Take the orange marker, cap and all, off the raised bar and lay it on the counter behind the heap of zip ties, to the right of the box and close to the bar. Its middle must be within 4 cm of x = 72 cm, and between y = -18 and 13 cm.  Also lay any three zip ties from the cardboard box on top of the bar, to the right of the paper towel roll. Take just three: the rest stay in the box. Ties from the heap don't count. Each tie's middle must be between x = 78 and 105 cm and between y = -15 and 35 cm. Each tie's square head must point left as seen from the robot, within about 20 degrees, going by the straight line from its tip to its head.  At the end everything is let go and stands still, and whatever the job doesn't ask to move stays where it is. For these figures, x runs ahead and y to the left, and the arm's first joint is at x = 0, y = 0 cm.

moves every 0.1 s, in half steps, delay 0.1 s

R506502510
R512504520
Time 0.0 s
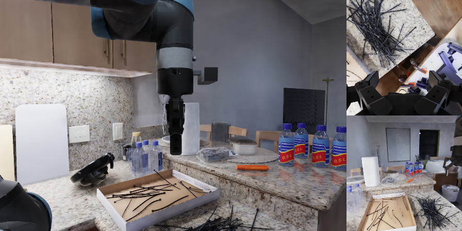C504 R500527357499600501502501400085

R530512550499500497500
R546518576500500496500
R570528612500500491500
R586536641499500488500
R600540662500500484500
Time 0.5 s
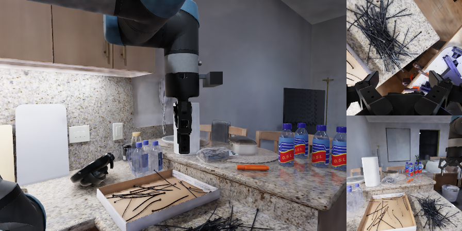C504 R506528365500600501502501400085

R606544676500500482500
R611546683500502482500
R612548686501502480500
R613548689500502479500
R613548689500500479500
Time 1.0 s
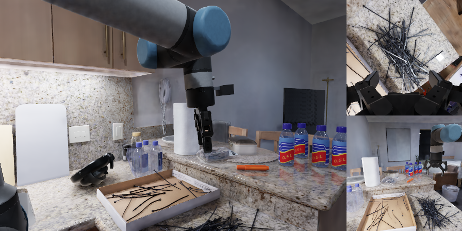C504 R522534391509600501502501400085

R613548689501500478500
R613548689501500478500
R613548689501500478500
R613548689500502479500
R613550689500502479500
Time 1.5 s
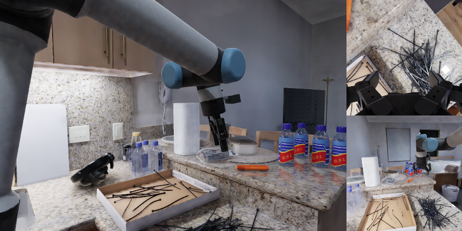C504 R540541419521598501502501400085

R612550686499502481500
R606548676500500484500
R600546666500500484500
R584540644499500488500
R572534624498500490500
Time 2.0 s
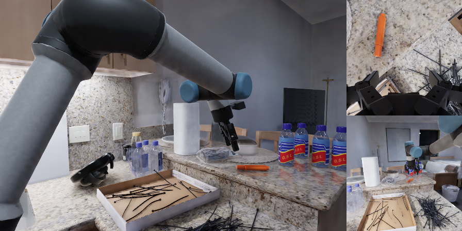C504 R557547446530595501501500400085

R554528594499500493500
R539522568
R522516543
R512512524
R504508514
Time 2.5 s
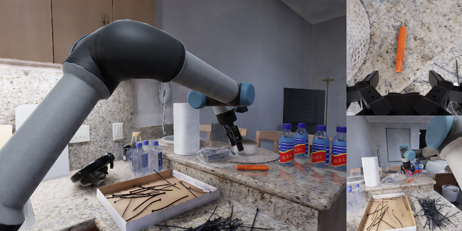C504 R565551460534594501501501400085

R501506507
R498506504
R497504501
hold
hold
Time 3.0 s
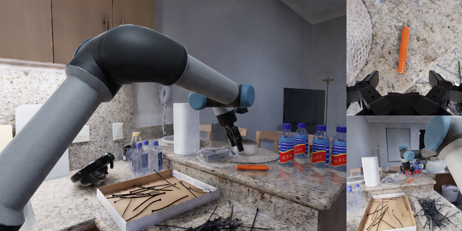C504 R566552461534594501501500400085

hold
hold
R507508499500502500462
R514514499500504500462
R536536501500508500462
R554558504500514500490
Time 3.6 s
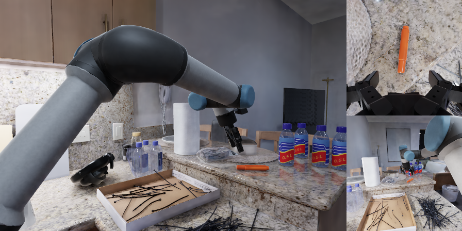C504 R566553461534594500501500400077

R563570504500518500477
R568578504500518500493
R558570501501516498500
R550562499501512498500
R538550497501508498500
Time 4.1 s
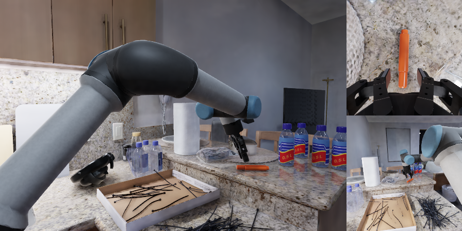C504 R573562462534594497493500400046

R529540497
R522530496
R519524499
R517518498
R515516497
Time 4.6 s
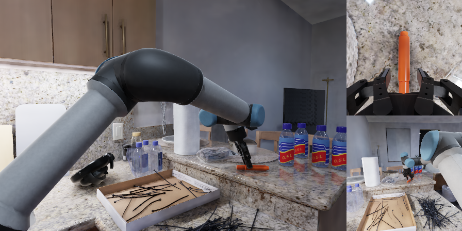C504 R577568462534594497491500400046

R513510498
R511506497
R508504498
R508502498
R508502498
R508502498
R505500498
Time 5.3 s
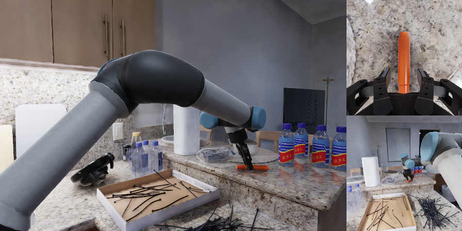C504 R578570462534594497490500400046

hold
hold
hold
hold
hold
R499500502500500500460
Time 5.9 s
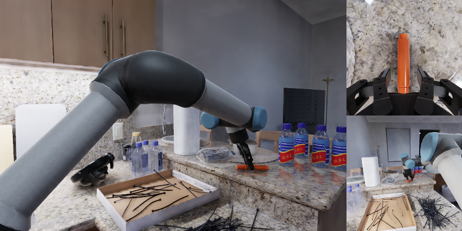C504 R578570462534594497490500400046

R500500500500500500460
R500500500500500500460
hold
R500500500500500500469
R500500500500500500480
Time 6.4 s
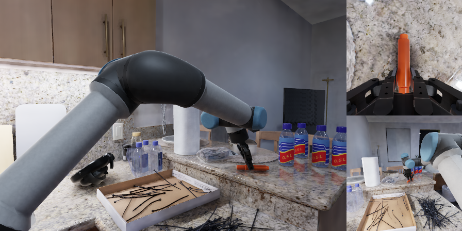C504 R578570462534594497490500400020

R499496497500500500480
R499490497500500500480
R499478493
R498466487
R495446463
R493432437
R487440391500498500490
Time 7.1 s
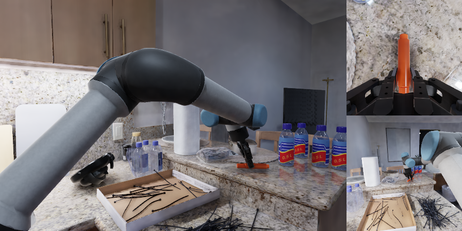C504 R578567460534594497490500400020

R485452354500496500490
R481474322500494500490
R479492301500492500490
R477506291500492500490
R478514287500490500490
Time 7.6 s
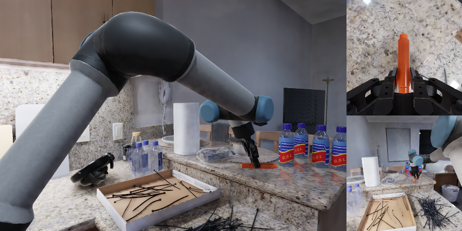C504 R576562439534594497492500400020

R476516297500492500490
R477516309500492500490
R479514335501494498490
R482512359
R487508393
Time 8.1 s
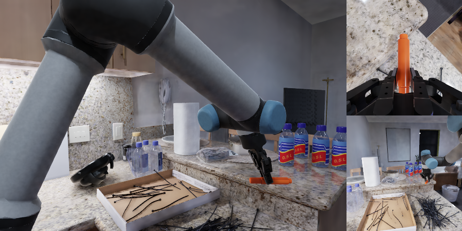C504 R574564410534594498497499400020

R489504422
R493502449
R495498470
R496498482
R498496492
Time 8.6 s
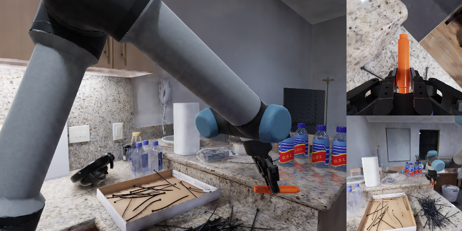C504 R572566398534594499497500400020

R498496495
R497496496
R499496497
hold
hold
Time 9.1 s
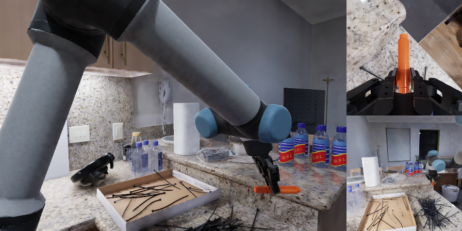C504 R572565397534594499497500400020

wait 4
R504512502
R508524502
R523558503
R537590504
R549622506
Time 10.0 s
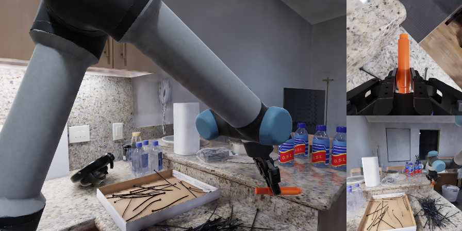C504 R573567398535594499497500400020

R558644506
R558642506
R554632506
R544610503
R535590503
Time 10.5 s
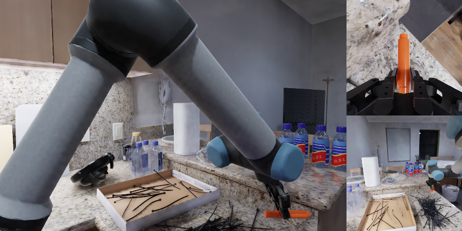C504 R581586398535594499497500400020

R526568502
R520552501
R515538501
R512530502
R511522501
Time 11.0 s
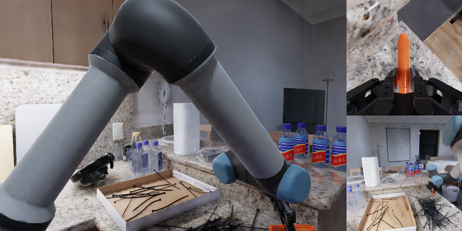C504 R584596398535594499497500400020

R509520500
R506514501
R504510500
R504508502
R502506501
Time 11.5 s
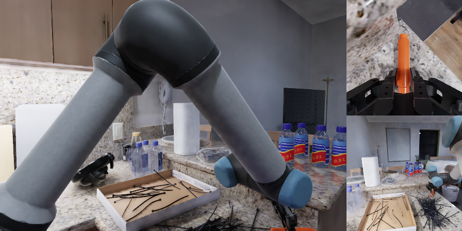C504 R585598398535594499497500400020

R502504501
R502504501
hold
hold
hold
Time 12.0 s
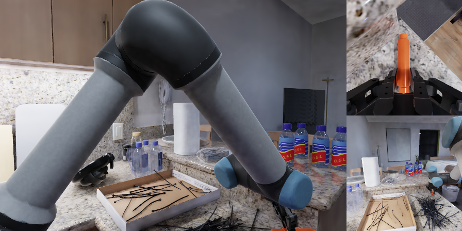C504 R585599399535594499497500400020

hold
R500498500500498500514
R500498500500498500512
R500498500500498500512
R501498498500500500512
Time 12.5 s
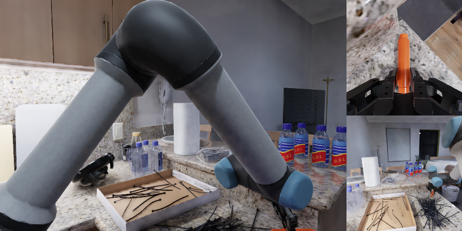C504 R586599399534594499498500400023

R498492499500500500508
R495484497
R484466496
R476448494
R452418493
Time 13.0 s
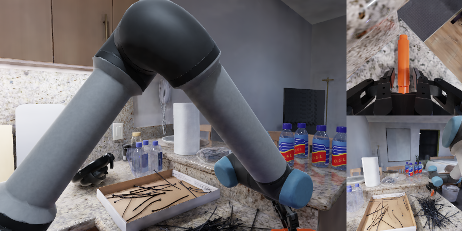C504 R585597398535594499498500400033

R430392492501498503500
R389380500499488506500
R358376508499476511500
R325396523499464515500
R301418533500454518500
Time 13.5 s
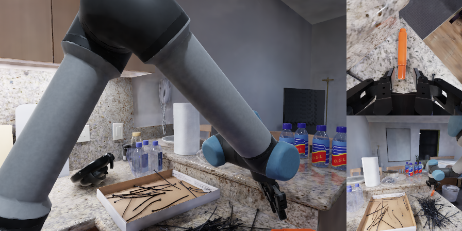C504 R574582398533595501502500400033

R287442543498446521500
R279460550495440522500
R278474563492436523500
R281486576491432525500
R292500598490432524500
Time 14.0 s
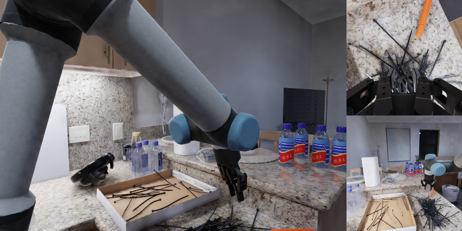C504 R544573405521597507530500404033

R302510617487432525500
R317522636486434522500
R328528649484436521500
R344532648486442518500
R357534646487448516500
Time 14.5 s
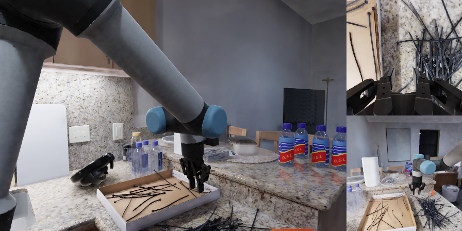C504 R515575422507600505560500420033

R376530627489458512500
R393528611491466509500
R418522586494478506500
R438516565495486504500
R458510541496492503500
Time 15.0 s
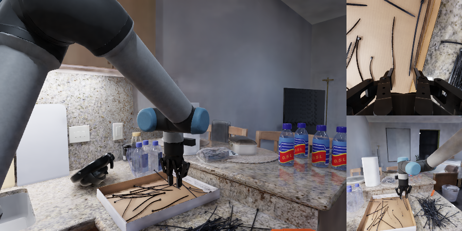C504 R498579441501600501576500435033

R473506524
R484504512
R490504506
R494504503
R495502502
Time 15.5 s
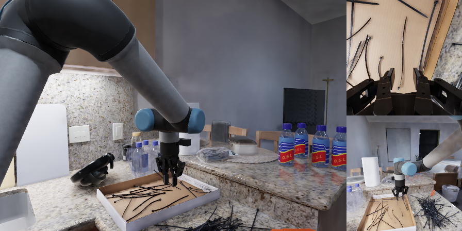C504 R495580445500600500577500437033

hold
hold
hold
hold
hold
R504510502500500500483
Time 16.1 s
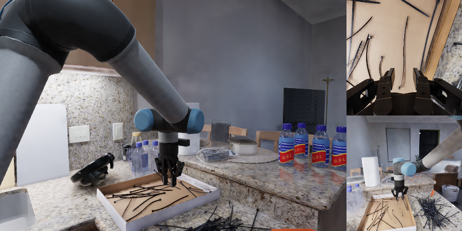C504 R494580445500600499577500437033

R506520506500500500483
R513548514502500501483
R519570519502498501490
R518582521
R517586518
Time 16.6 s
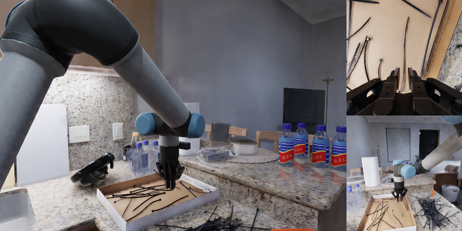C504 R495585446499600500578500437016

R516576513
R511564508
R509550505
R504540500
R503532499
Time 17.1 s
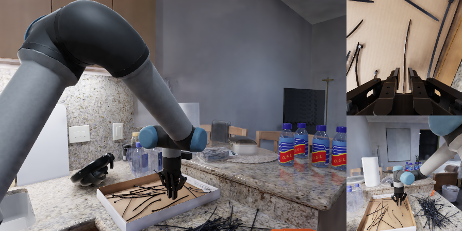C504 R497595448500600500578500438016

R502526496
R502520496
R502516496
R502514496
R502512496
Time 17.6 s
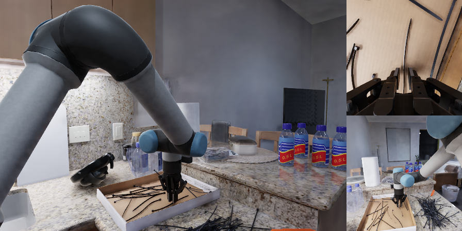C504 R497598449500600500578500438016

R502510496
R502506496
R502506496
R502504496
R502502496
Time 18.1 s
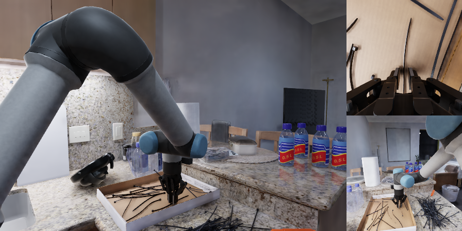C504 R497599449499600500578501437016

hold
hold
hold
hold
R499500502
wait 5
R500502500
R500504500
R500504500
hold
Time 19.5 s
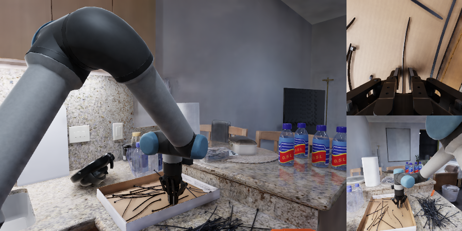C504 R497600448499600500578501437016

hold
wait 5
R498502499498498499484
R498502499498498499484
R498502499498498499484
hold
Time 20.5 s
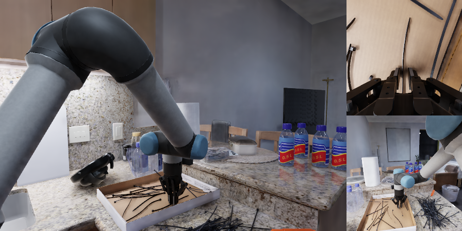C504 R497600448500600500578500438009

R500496500
R500492500
R503476499
R504460500
R508422502
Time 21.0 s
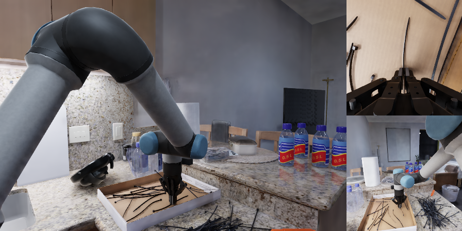C504 R497600448500600499578500438003

R512388504
R518346505503518499497
R522314505503534499497
R541306508503558499497
R560308511503574499497
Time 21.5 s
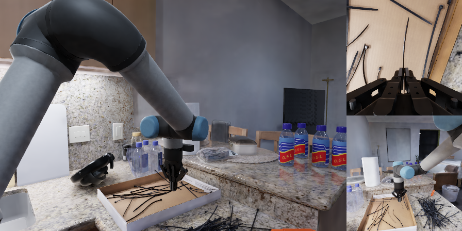C504 R498583449499600499575500434003

R594346516501584498497
R621382519501588498497
R629422521501578498497
R629454521501566498497
R605476515501548498497
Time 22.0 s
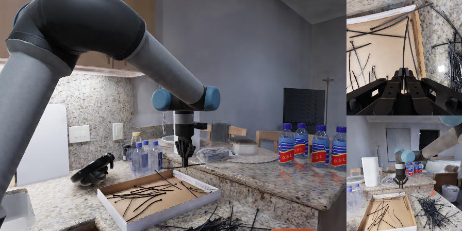C504 R511563451500600499543500410003

R584488513500534500497
R555494507502522501497
R534496504502512501497
R521496502502506501497
R513496500
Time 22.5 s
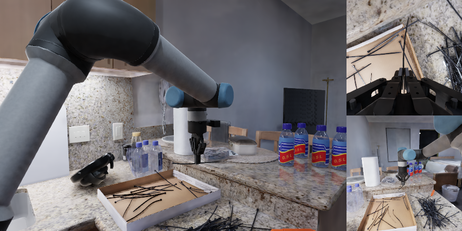C504 R523561453500600500526500404003

R509496500
R507496499
R504496500
R503496499
hold
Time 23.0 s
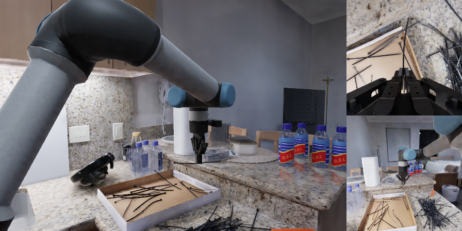C504 R524561453499600500525500403003

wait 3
R512498504500506500497
R524498506500512500497
R560500511500538500497
R591502517498560499497
R620504521498586499497
R639504524498606499497
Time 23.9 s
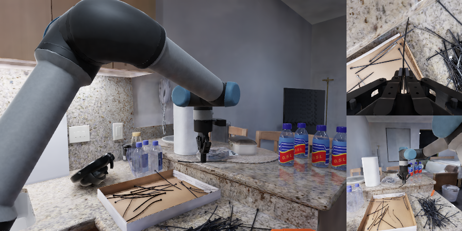C504 R530560454500600500513500401003

R650508525500618500497
R656510526500624500497
R648520524500614500497
R637530523500600500497
R609540517500572500497
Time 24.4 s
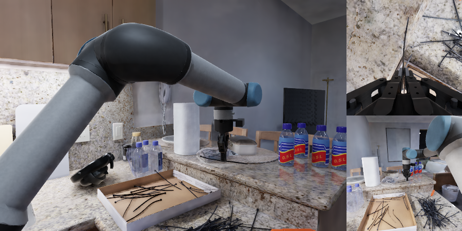C504 R552561458500600500456500410003

R582548512500546500497
R553548508500526500497
R531546505500512500497
R517540502
R508532502
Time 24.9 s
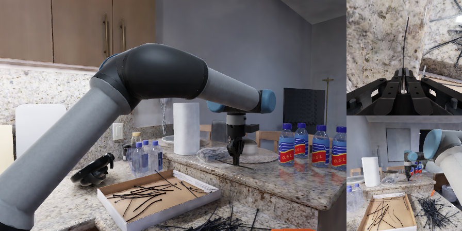C504 R563567460500600500435500424003

R504528500
R500526500
R500522500
R498518499
R498514499
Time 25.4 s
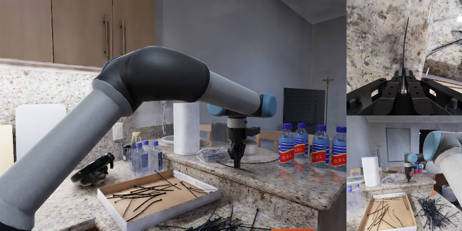C504 R564570461501600501435501424003

R498512499
R498510499
R498510499
R498510499
R498508499
R498504499
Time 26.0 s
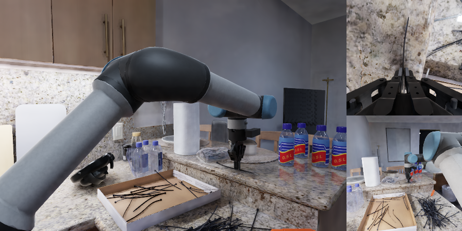C504 R564571460500600500435501424003

hold
hold
hold
hold
R500498500500500500514
R500498500500500500512
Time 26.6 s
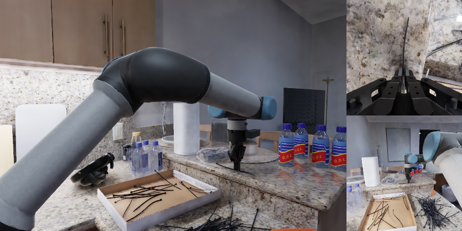C504 R564572460500600500434500424003

R500490500500500500512
R500482500500500500512
R498460499
R494442499500502500500
R464430495500512500500
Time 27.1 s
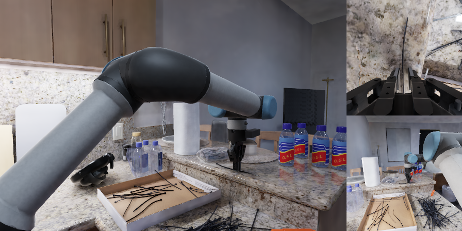C504 R564570460500600500434500424015

R438426490500522500500
R388446481501538498500
R347468473501552498500
R316494468501566498500
R298514463501578498500
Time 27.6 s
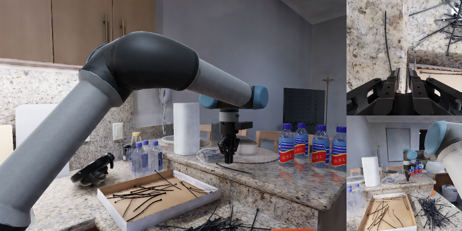C504 R553563458499600500424499435015

R288530460501586498500
R284540460501592498500
R282546459500596500500
R280548458500598500500
R282548459500596500500
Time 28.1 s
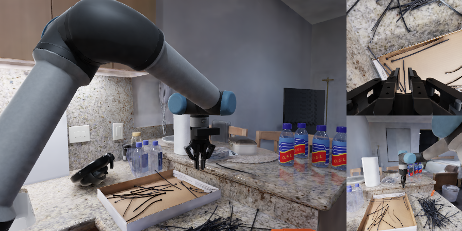C504 R521568452500600500403500474015

R283550457501592498500
R293546460501582498500
R303544461501574498500
R330538466501558498500
R354532472501546498500
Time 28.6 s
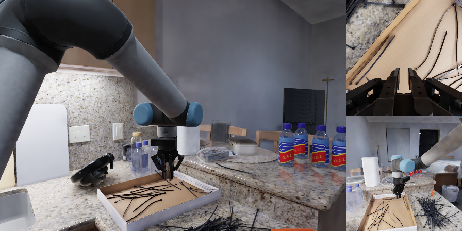C504 R490576446500600499402500520015

R390524478500530500500
R418516484500518500500
R447508490502510501500
R469502495
R482498500
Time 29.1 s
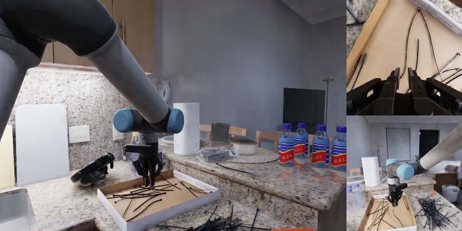C504 R474580443500600499407500536015

R490496502
R493496501
R496496500
hold
hold
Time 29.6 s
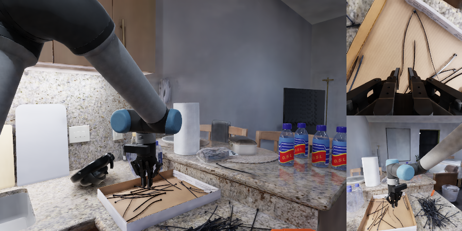C504 R472580443499600500407500537015

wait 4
R500514496
R498526490
R496554482498504499500
R496582473498506499500
R496592473498506499500
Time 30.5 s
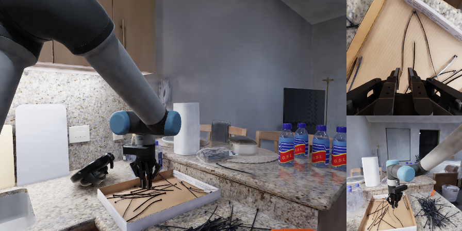C504 R472582442500600500407500537015

R497594476498506499500
R499580481
R500568487
R502552492
R503540495
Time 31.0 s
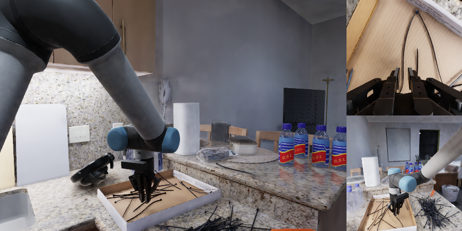C504 R471594439500600500408500539015

R504530497
R504524497
R504520497
R504518497
R504514497
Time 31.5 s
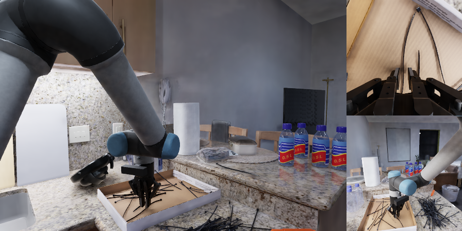C504 R471598439500600500408500539015

R504512497
R504508497
R504508497
R502506496
R502504496
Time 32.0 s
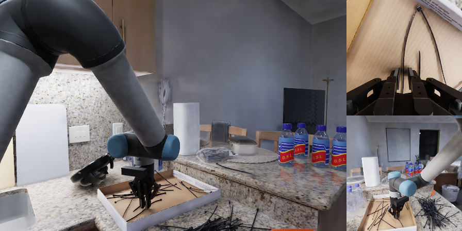C504 R471599439500600500408500539015

hold
hold
hold
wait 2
R500498500502500501485
R500498500502500501485
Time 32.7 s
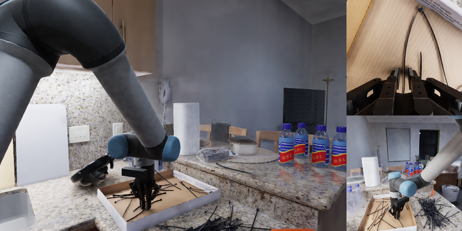C504 R471600438500600499408500539015

R500498500502500501485
hold
R499492502
R501488503
R502474501
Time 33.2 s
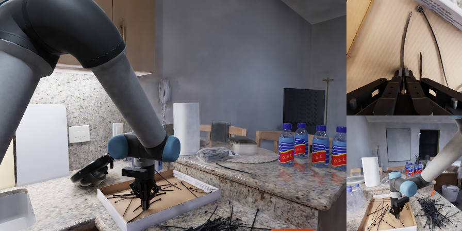C504 R471599438500600500408500539002

R504460502
R507424504
R511394506
R516352508500486500498
R520320509500472500498
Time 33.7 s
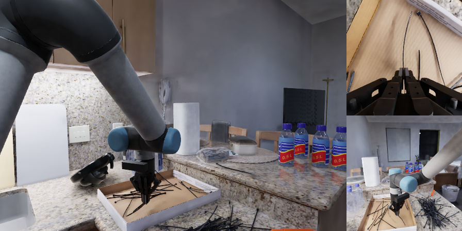C504 R472592438500600500408500539002

R540314514500454500498
R558318519501440498498
R590354527501432498498
R615390534501428498498
R623432536501436498498
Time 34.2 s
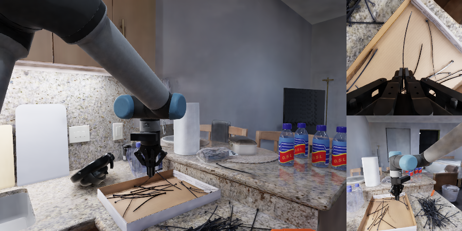C504 R479567440500600500401500516002

R623462536500444500498
R599482530500460500498
R578494523500472500498
R551500516500482500498
R531502510500490500498
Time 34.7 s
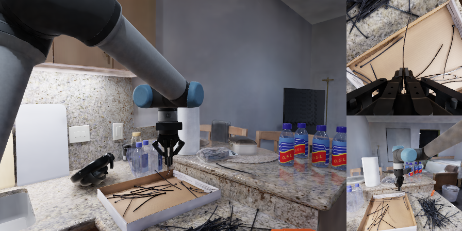C504 R495560445500600500401500490002

R517502507
R509502505
R505500503
R503500504
hold
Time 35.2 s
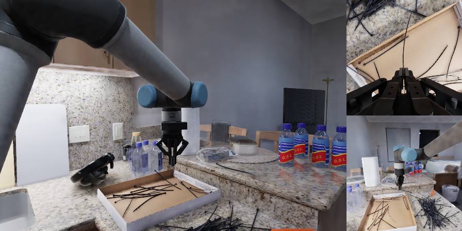C504 R497560446500600500401500487002

hold
hold
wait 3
R511500501498498499498
R524500506500494500498
R560502516500484500498
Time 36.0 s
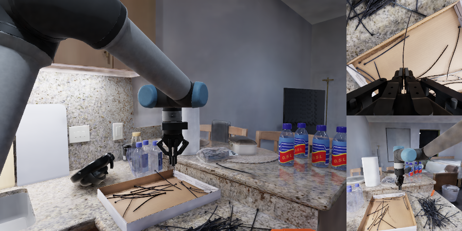C504 R498560446500600500401500486002

R591502525500476500498
R634502537500460500498
R667502548500446500498
R693502555500434500498
R707502558500424500498
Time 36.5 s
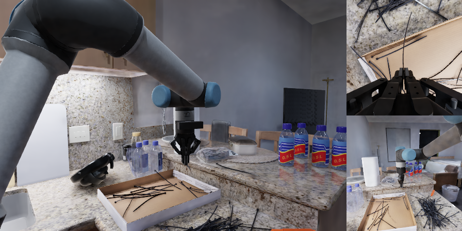C504 R513561451500600500404500471002

R715502560500420500498
R720502560500418500498
R712504556500422500498
R704508554500428500498
R677518546500442500498
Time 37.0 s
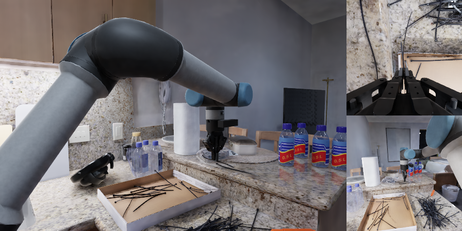C504 R544561460500600500424500435002

R653526540500454500498
R614536529500468500498
R583544519500480500498
R552544512500490500498
R531542505
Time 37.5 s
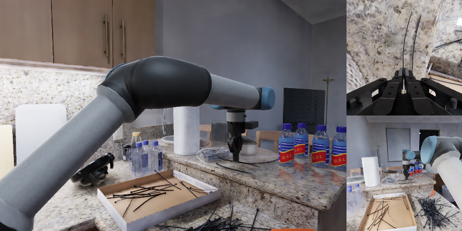C504 R566565466500600500440500420002

R517534502
R509528500
R505524498
R503522499
R501518498
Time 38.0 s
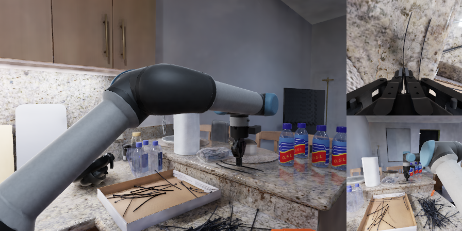C504 R568569467500600500441500419002

R501514498
R501510498
R502508496
R502506496
R502506496
R499506497
R499504497
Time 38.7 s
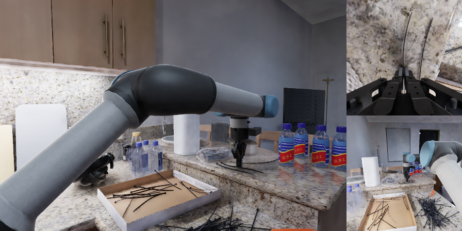C504 R569571467500600500441500419002

hold
hold
hold
hold
hold
R502496501500500500514
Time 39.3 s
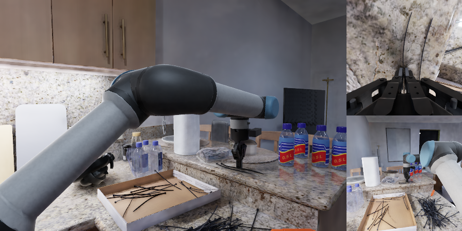C504 R569571466500600500441500419002

R502496501500500500513
R502488501500500500513
R502482501500500500513
R496464500
R490448502
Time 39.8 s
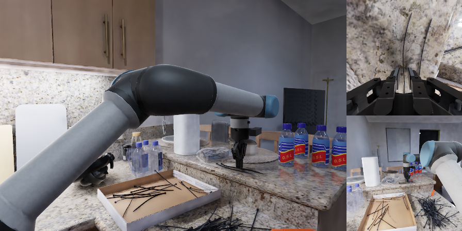C504 R569570466500600500441499419016

R452438497501514498500
R416432496501528498500
R366448492501550498500
R327466489501568498500
R299490486501584498500
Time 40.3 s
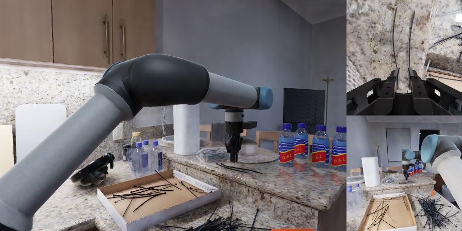C504 R560563466500600500433499426015

R283508482501596498500
R277524481500606500500
R275536480500612500500
R275546480500614500500
R275552480500616500500
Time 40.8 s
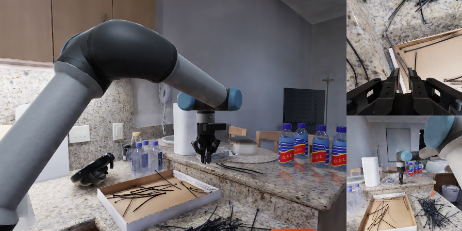C504 R529565463500600499405499468015

R275556480501612498500
R277556481501610498500
R287554482501598498500
R298552483501588498500
R325544484500570500500
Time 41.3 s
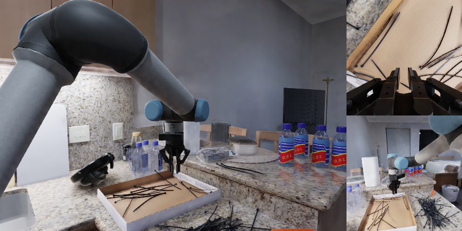C504 R497574460500600499403500525015

R348538487500556500500
R384528488500536500500
R413520492500522500500
R444510495501510498500
R464504499
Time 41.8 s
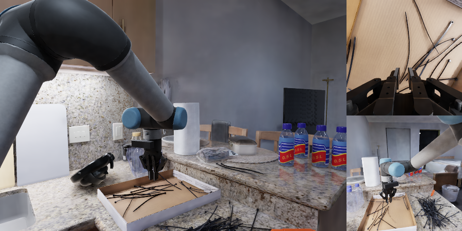C504 R476580458500600499414500550015

R478500499
R487498500
R491498500
R493498501
R495498502
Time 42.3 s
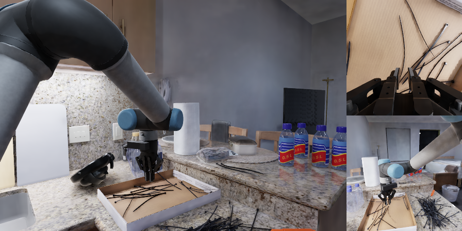C504 R473580458500600499414501551015

R497498501
hold
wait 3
R500512496499502502500
R498524492
R493554483500504500500
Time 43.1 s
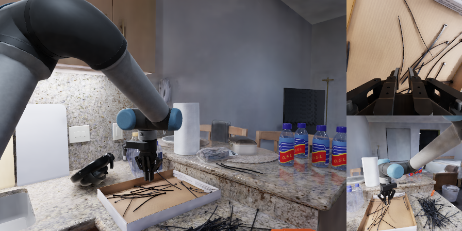C504 R472580458500600500414501551015

R489582474500506500500
R491592475500508500500
R492594477499506502500
R493582483
R495570488
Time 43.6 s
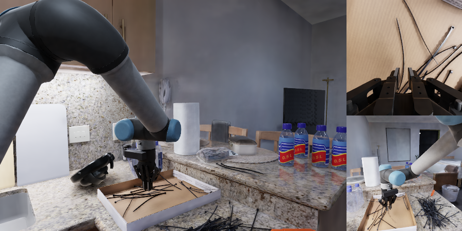C504 R471590455500600500415500553015

R498554492
R500542496
R502532496
R501526498
R501522498
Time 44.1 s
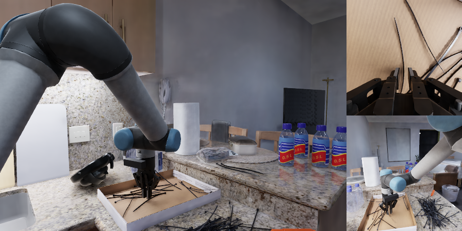C504 R470597454500600500416500554015

R501520498
R501516498
R501512498
R501510498
R501508498
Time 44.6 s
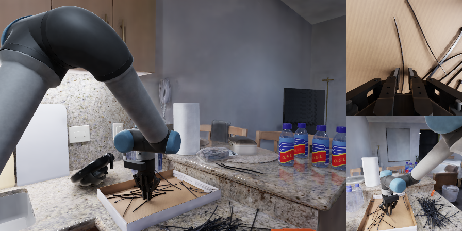C504 R470598454500600500416500554015

R501508498
R501506498
R503504499
hold
hold
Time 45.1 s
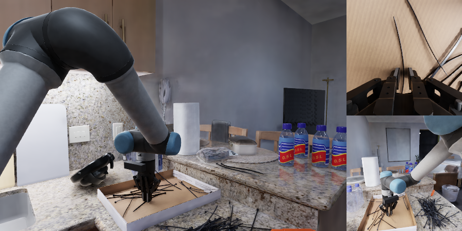C504 R470600454500600499416500554015

hold
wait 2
R500498500501500498485
R500498500501500498485
R498498499501500498485
hold
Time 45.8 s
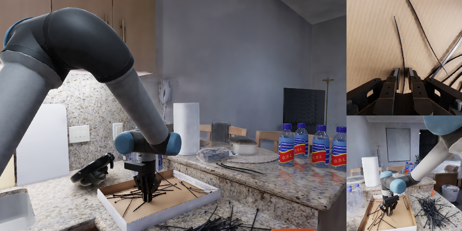C504 R471600454500600499416500554009

R498492499
R498488499
R500472500
R501460498
R504424500
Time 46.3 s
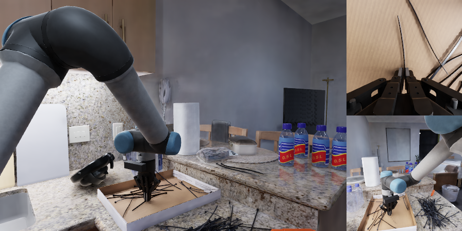C504 R471599454500600500416501554003

R509394500
R515352501500486500497
R521320500500472500497
R542312497502454501497
R561316492502440501497
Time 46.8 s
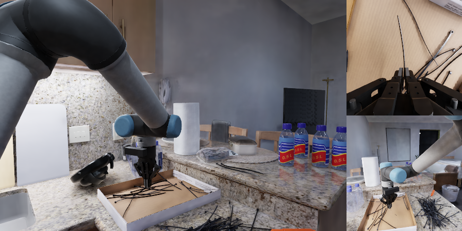C504 R472582453500600499413501550003

R593352486502432501497
R621388481502428501497
R627430479500436500497
R627460479500444500497
R604480483500460500497
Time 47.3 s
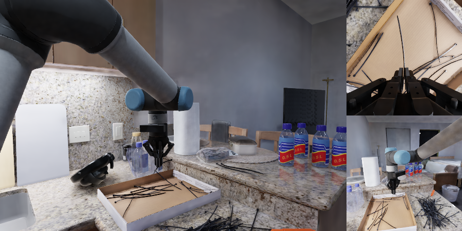C504 R485562451500600499402500519003

R582490487500472500497
R554496492500484500497
R534498495500490500497
R519500499
R512500499
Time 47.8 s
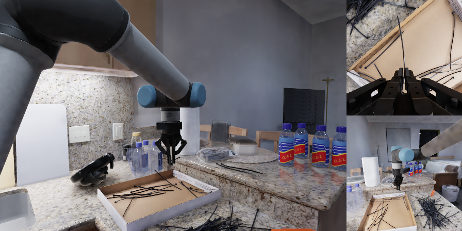C504 R496560449500600500400500504003

R506500501
R506500501
R504500502
hold
hold
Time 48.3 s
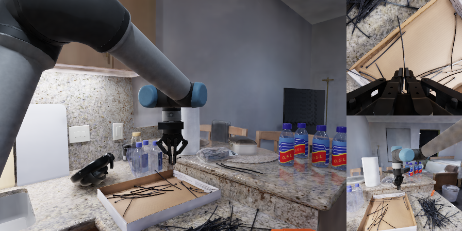C504 R497560449500600500400500503003

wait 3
R513500498
R525500495500498500497
R563500488500490500497
R597500484500484500497
R640500475500472500497
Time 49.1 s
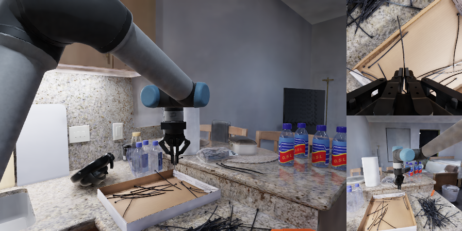C504 R501560449500600500400500502003

R675500469500464500497
R700502464500456500497
R716502461500450500497
R724502458500444500497
R727502457500442500497
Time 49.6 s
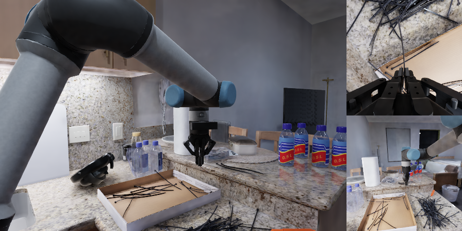C504 R527561444500600500401500483003

R727500456500440500497
R729502456500440500497
R729502456500440500497
R729502456500442500497
R721504459500446500497
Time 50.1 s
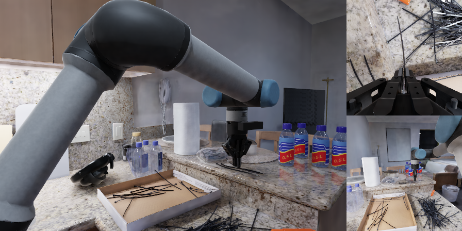C504 R561561438500600500411500454003

R714506460500450500497
R687514463500460500497
R665524467500466500497
R624534475500478500497
R591542483500486500497
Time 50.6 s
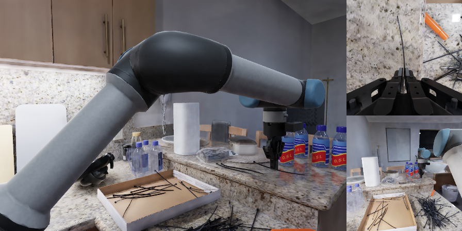C504 R592562433500600500425500434003

R556544489500492500497
R533542493
R516536495
R508530498
R504524500
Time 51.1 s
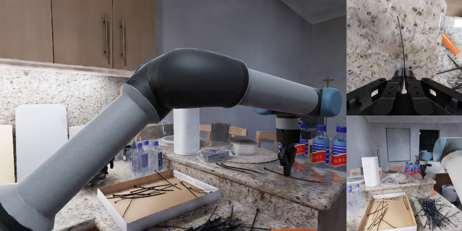C504 R600568431500600500428500430003

R500522500
R500518500
R498514499
R498510499
R498508499
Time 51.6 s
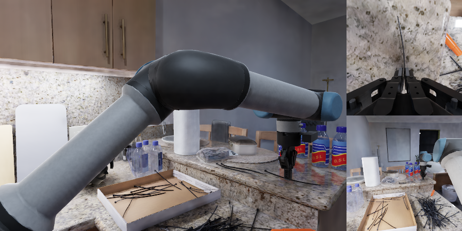C504 R601570431501600500428500430003

R498506499
R498506499
R498506499
R498504499
hold
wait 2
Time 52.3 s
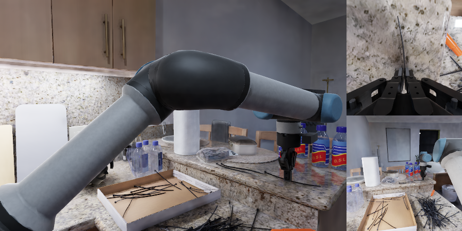C504 R601571431500600500428500430003

hold
hold
R500498500500500500531
R502498501500500500531
R500490500500500500531
R502482501500500500531
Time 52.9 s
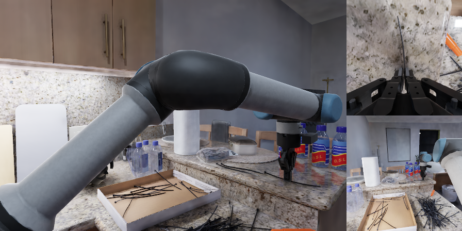C504 R601571431500600500428500430010

R500460500500500500517
R502440501
R490410490
R480384478
R451388451
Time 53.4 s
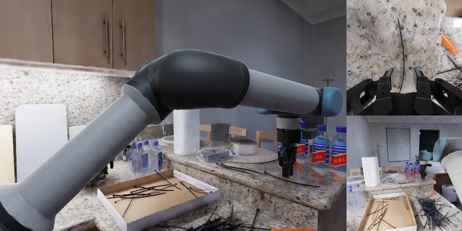C504 R600566431499600499428499430034

R428398430
R416428419
R413454417
R427474429
R441486444
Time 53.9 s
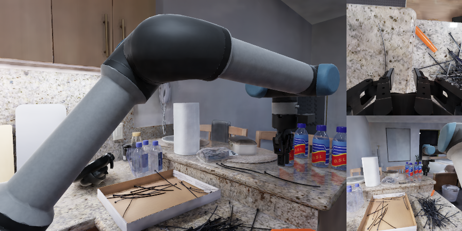C504 R591554421500600499428499430034

R461490463
R477492479
R488492489
R494492494
R497492496
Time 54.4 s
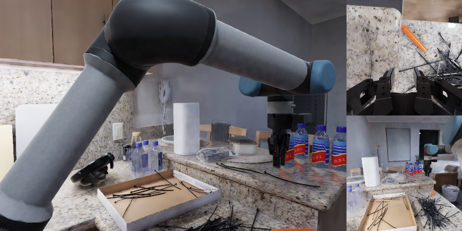C504 R585553416500600499428499430034

R498492499
R498494499
R500496500
hold
hold
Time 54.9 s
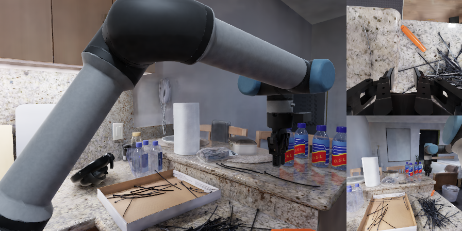C504 R585552415500600500428500430034

hold
hold
hold
hold
hold
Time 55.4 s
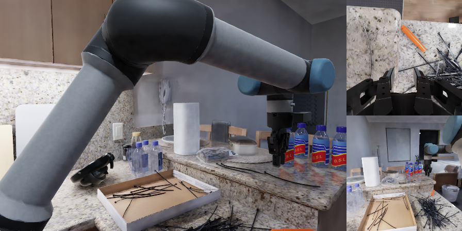C504 R585552415500600500428500430034

hold
hold
hold
hold
hold
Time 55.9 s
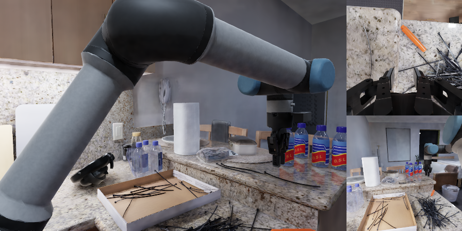C504 R585552415500600500428500430034

hold
hold
hold
hold
hold
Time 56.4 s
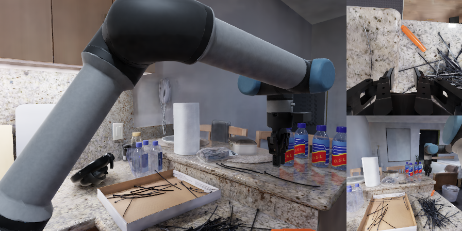C504 R585552415500600500428500430034

done
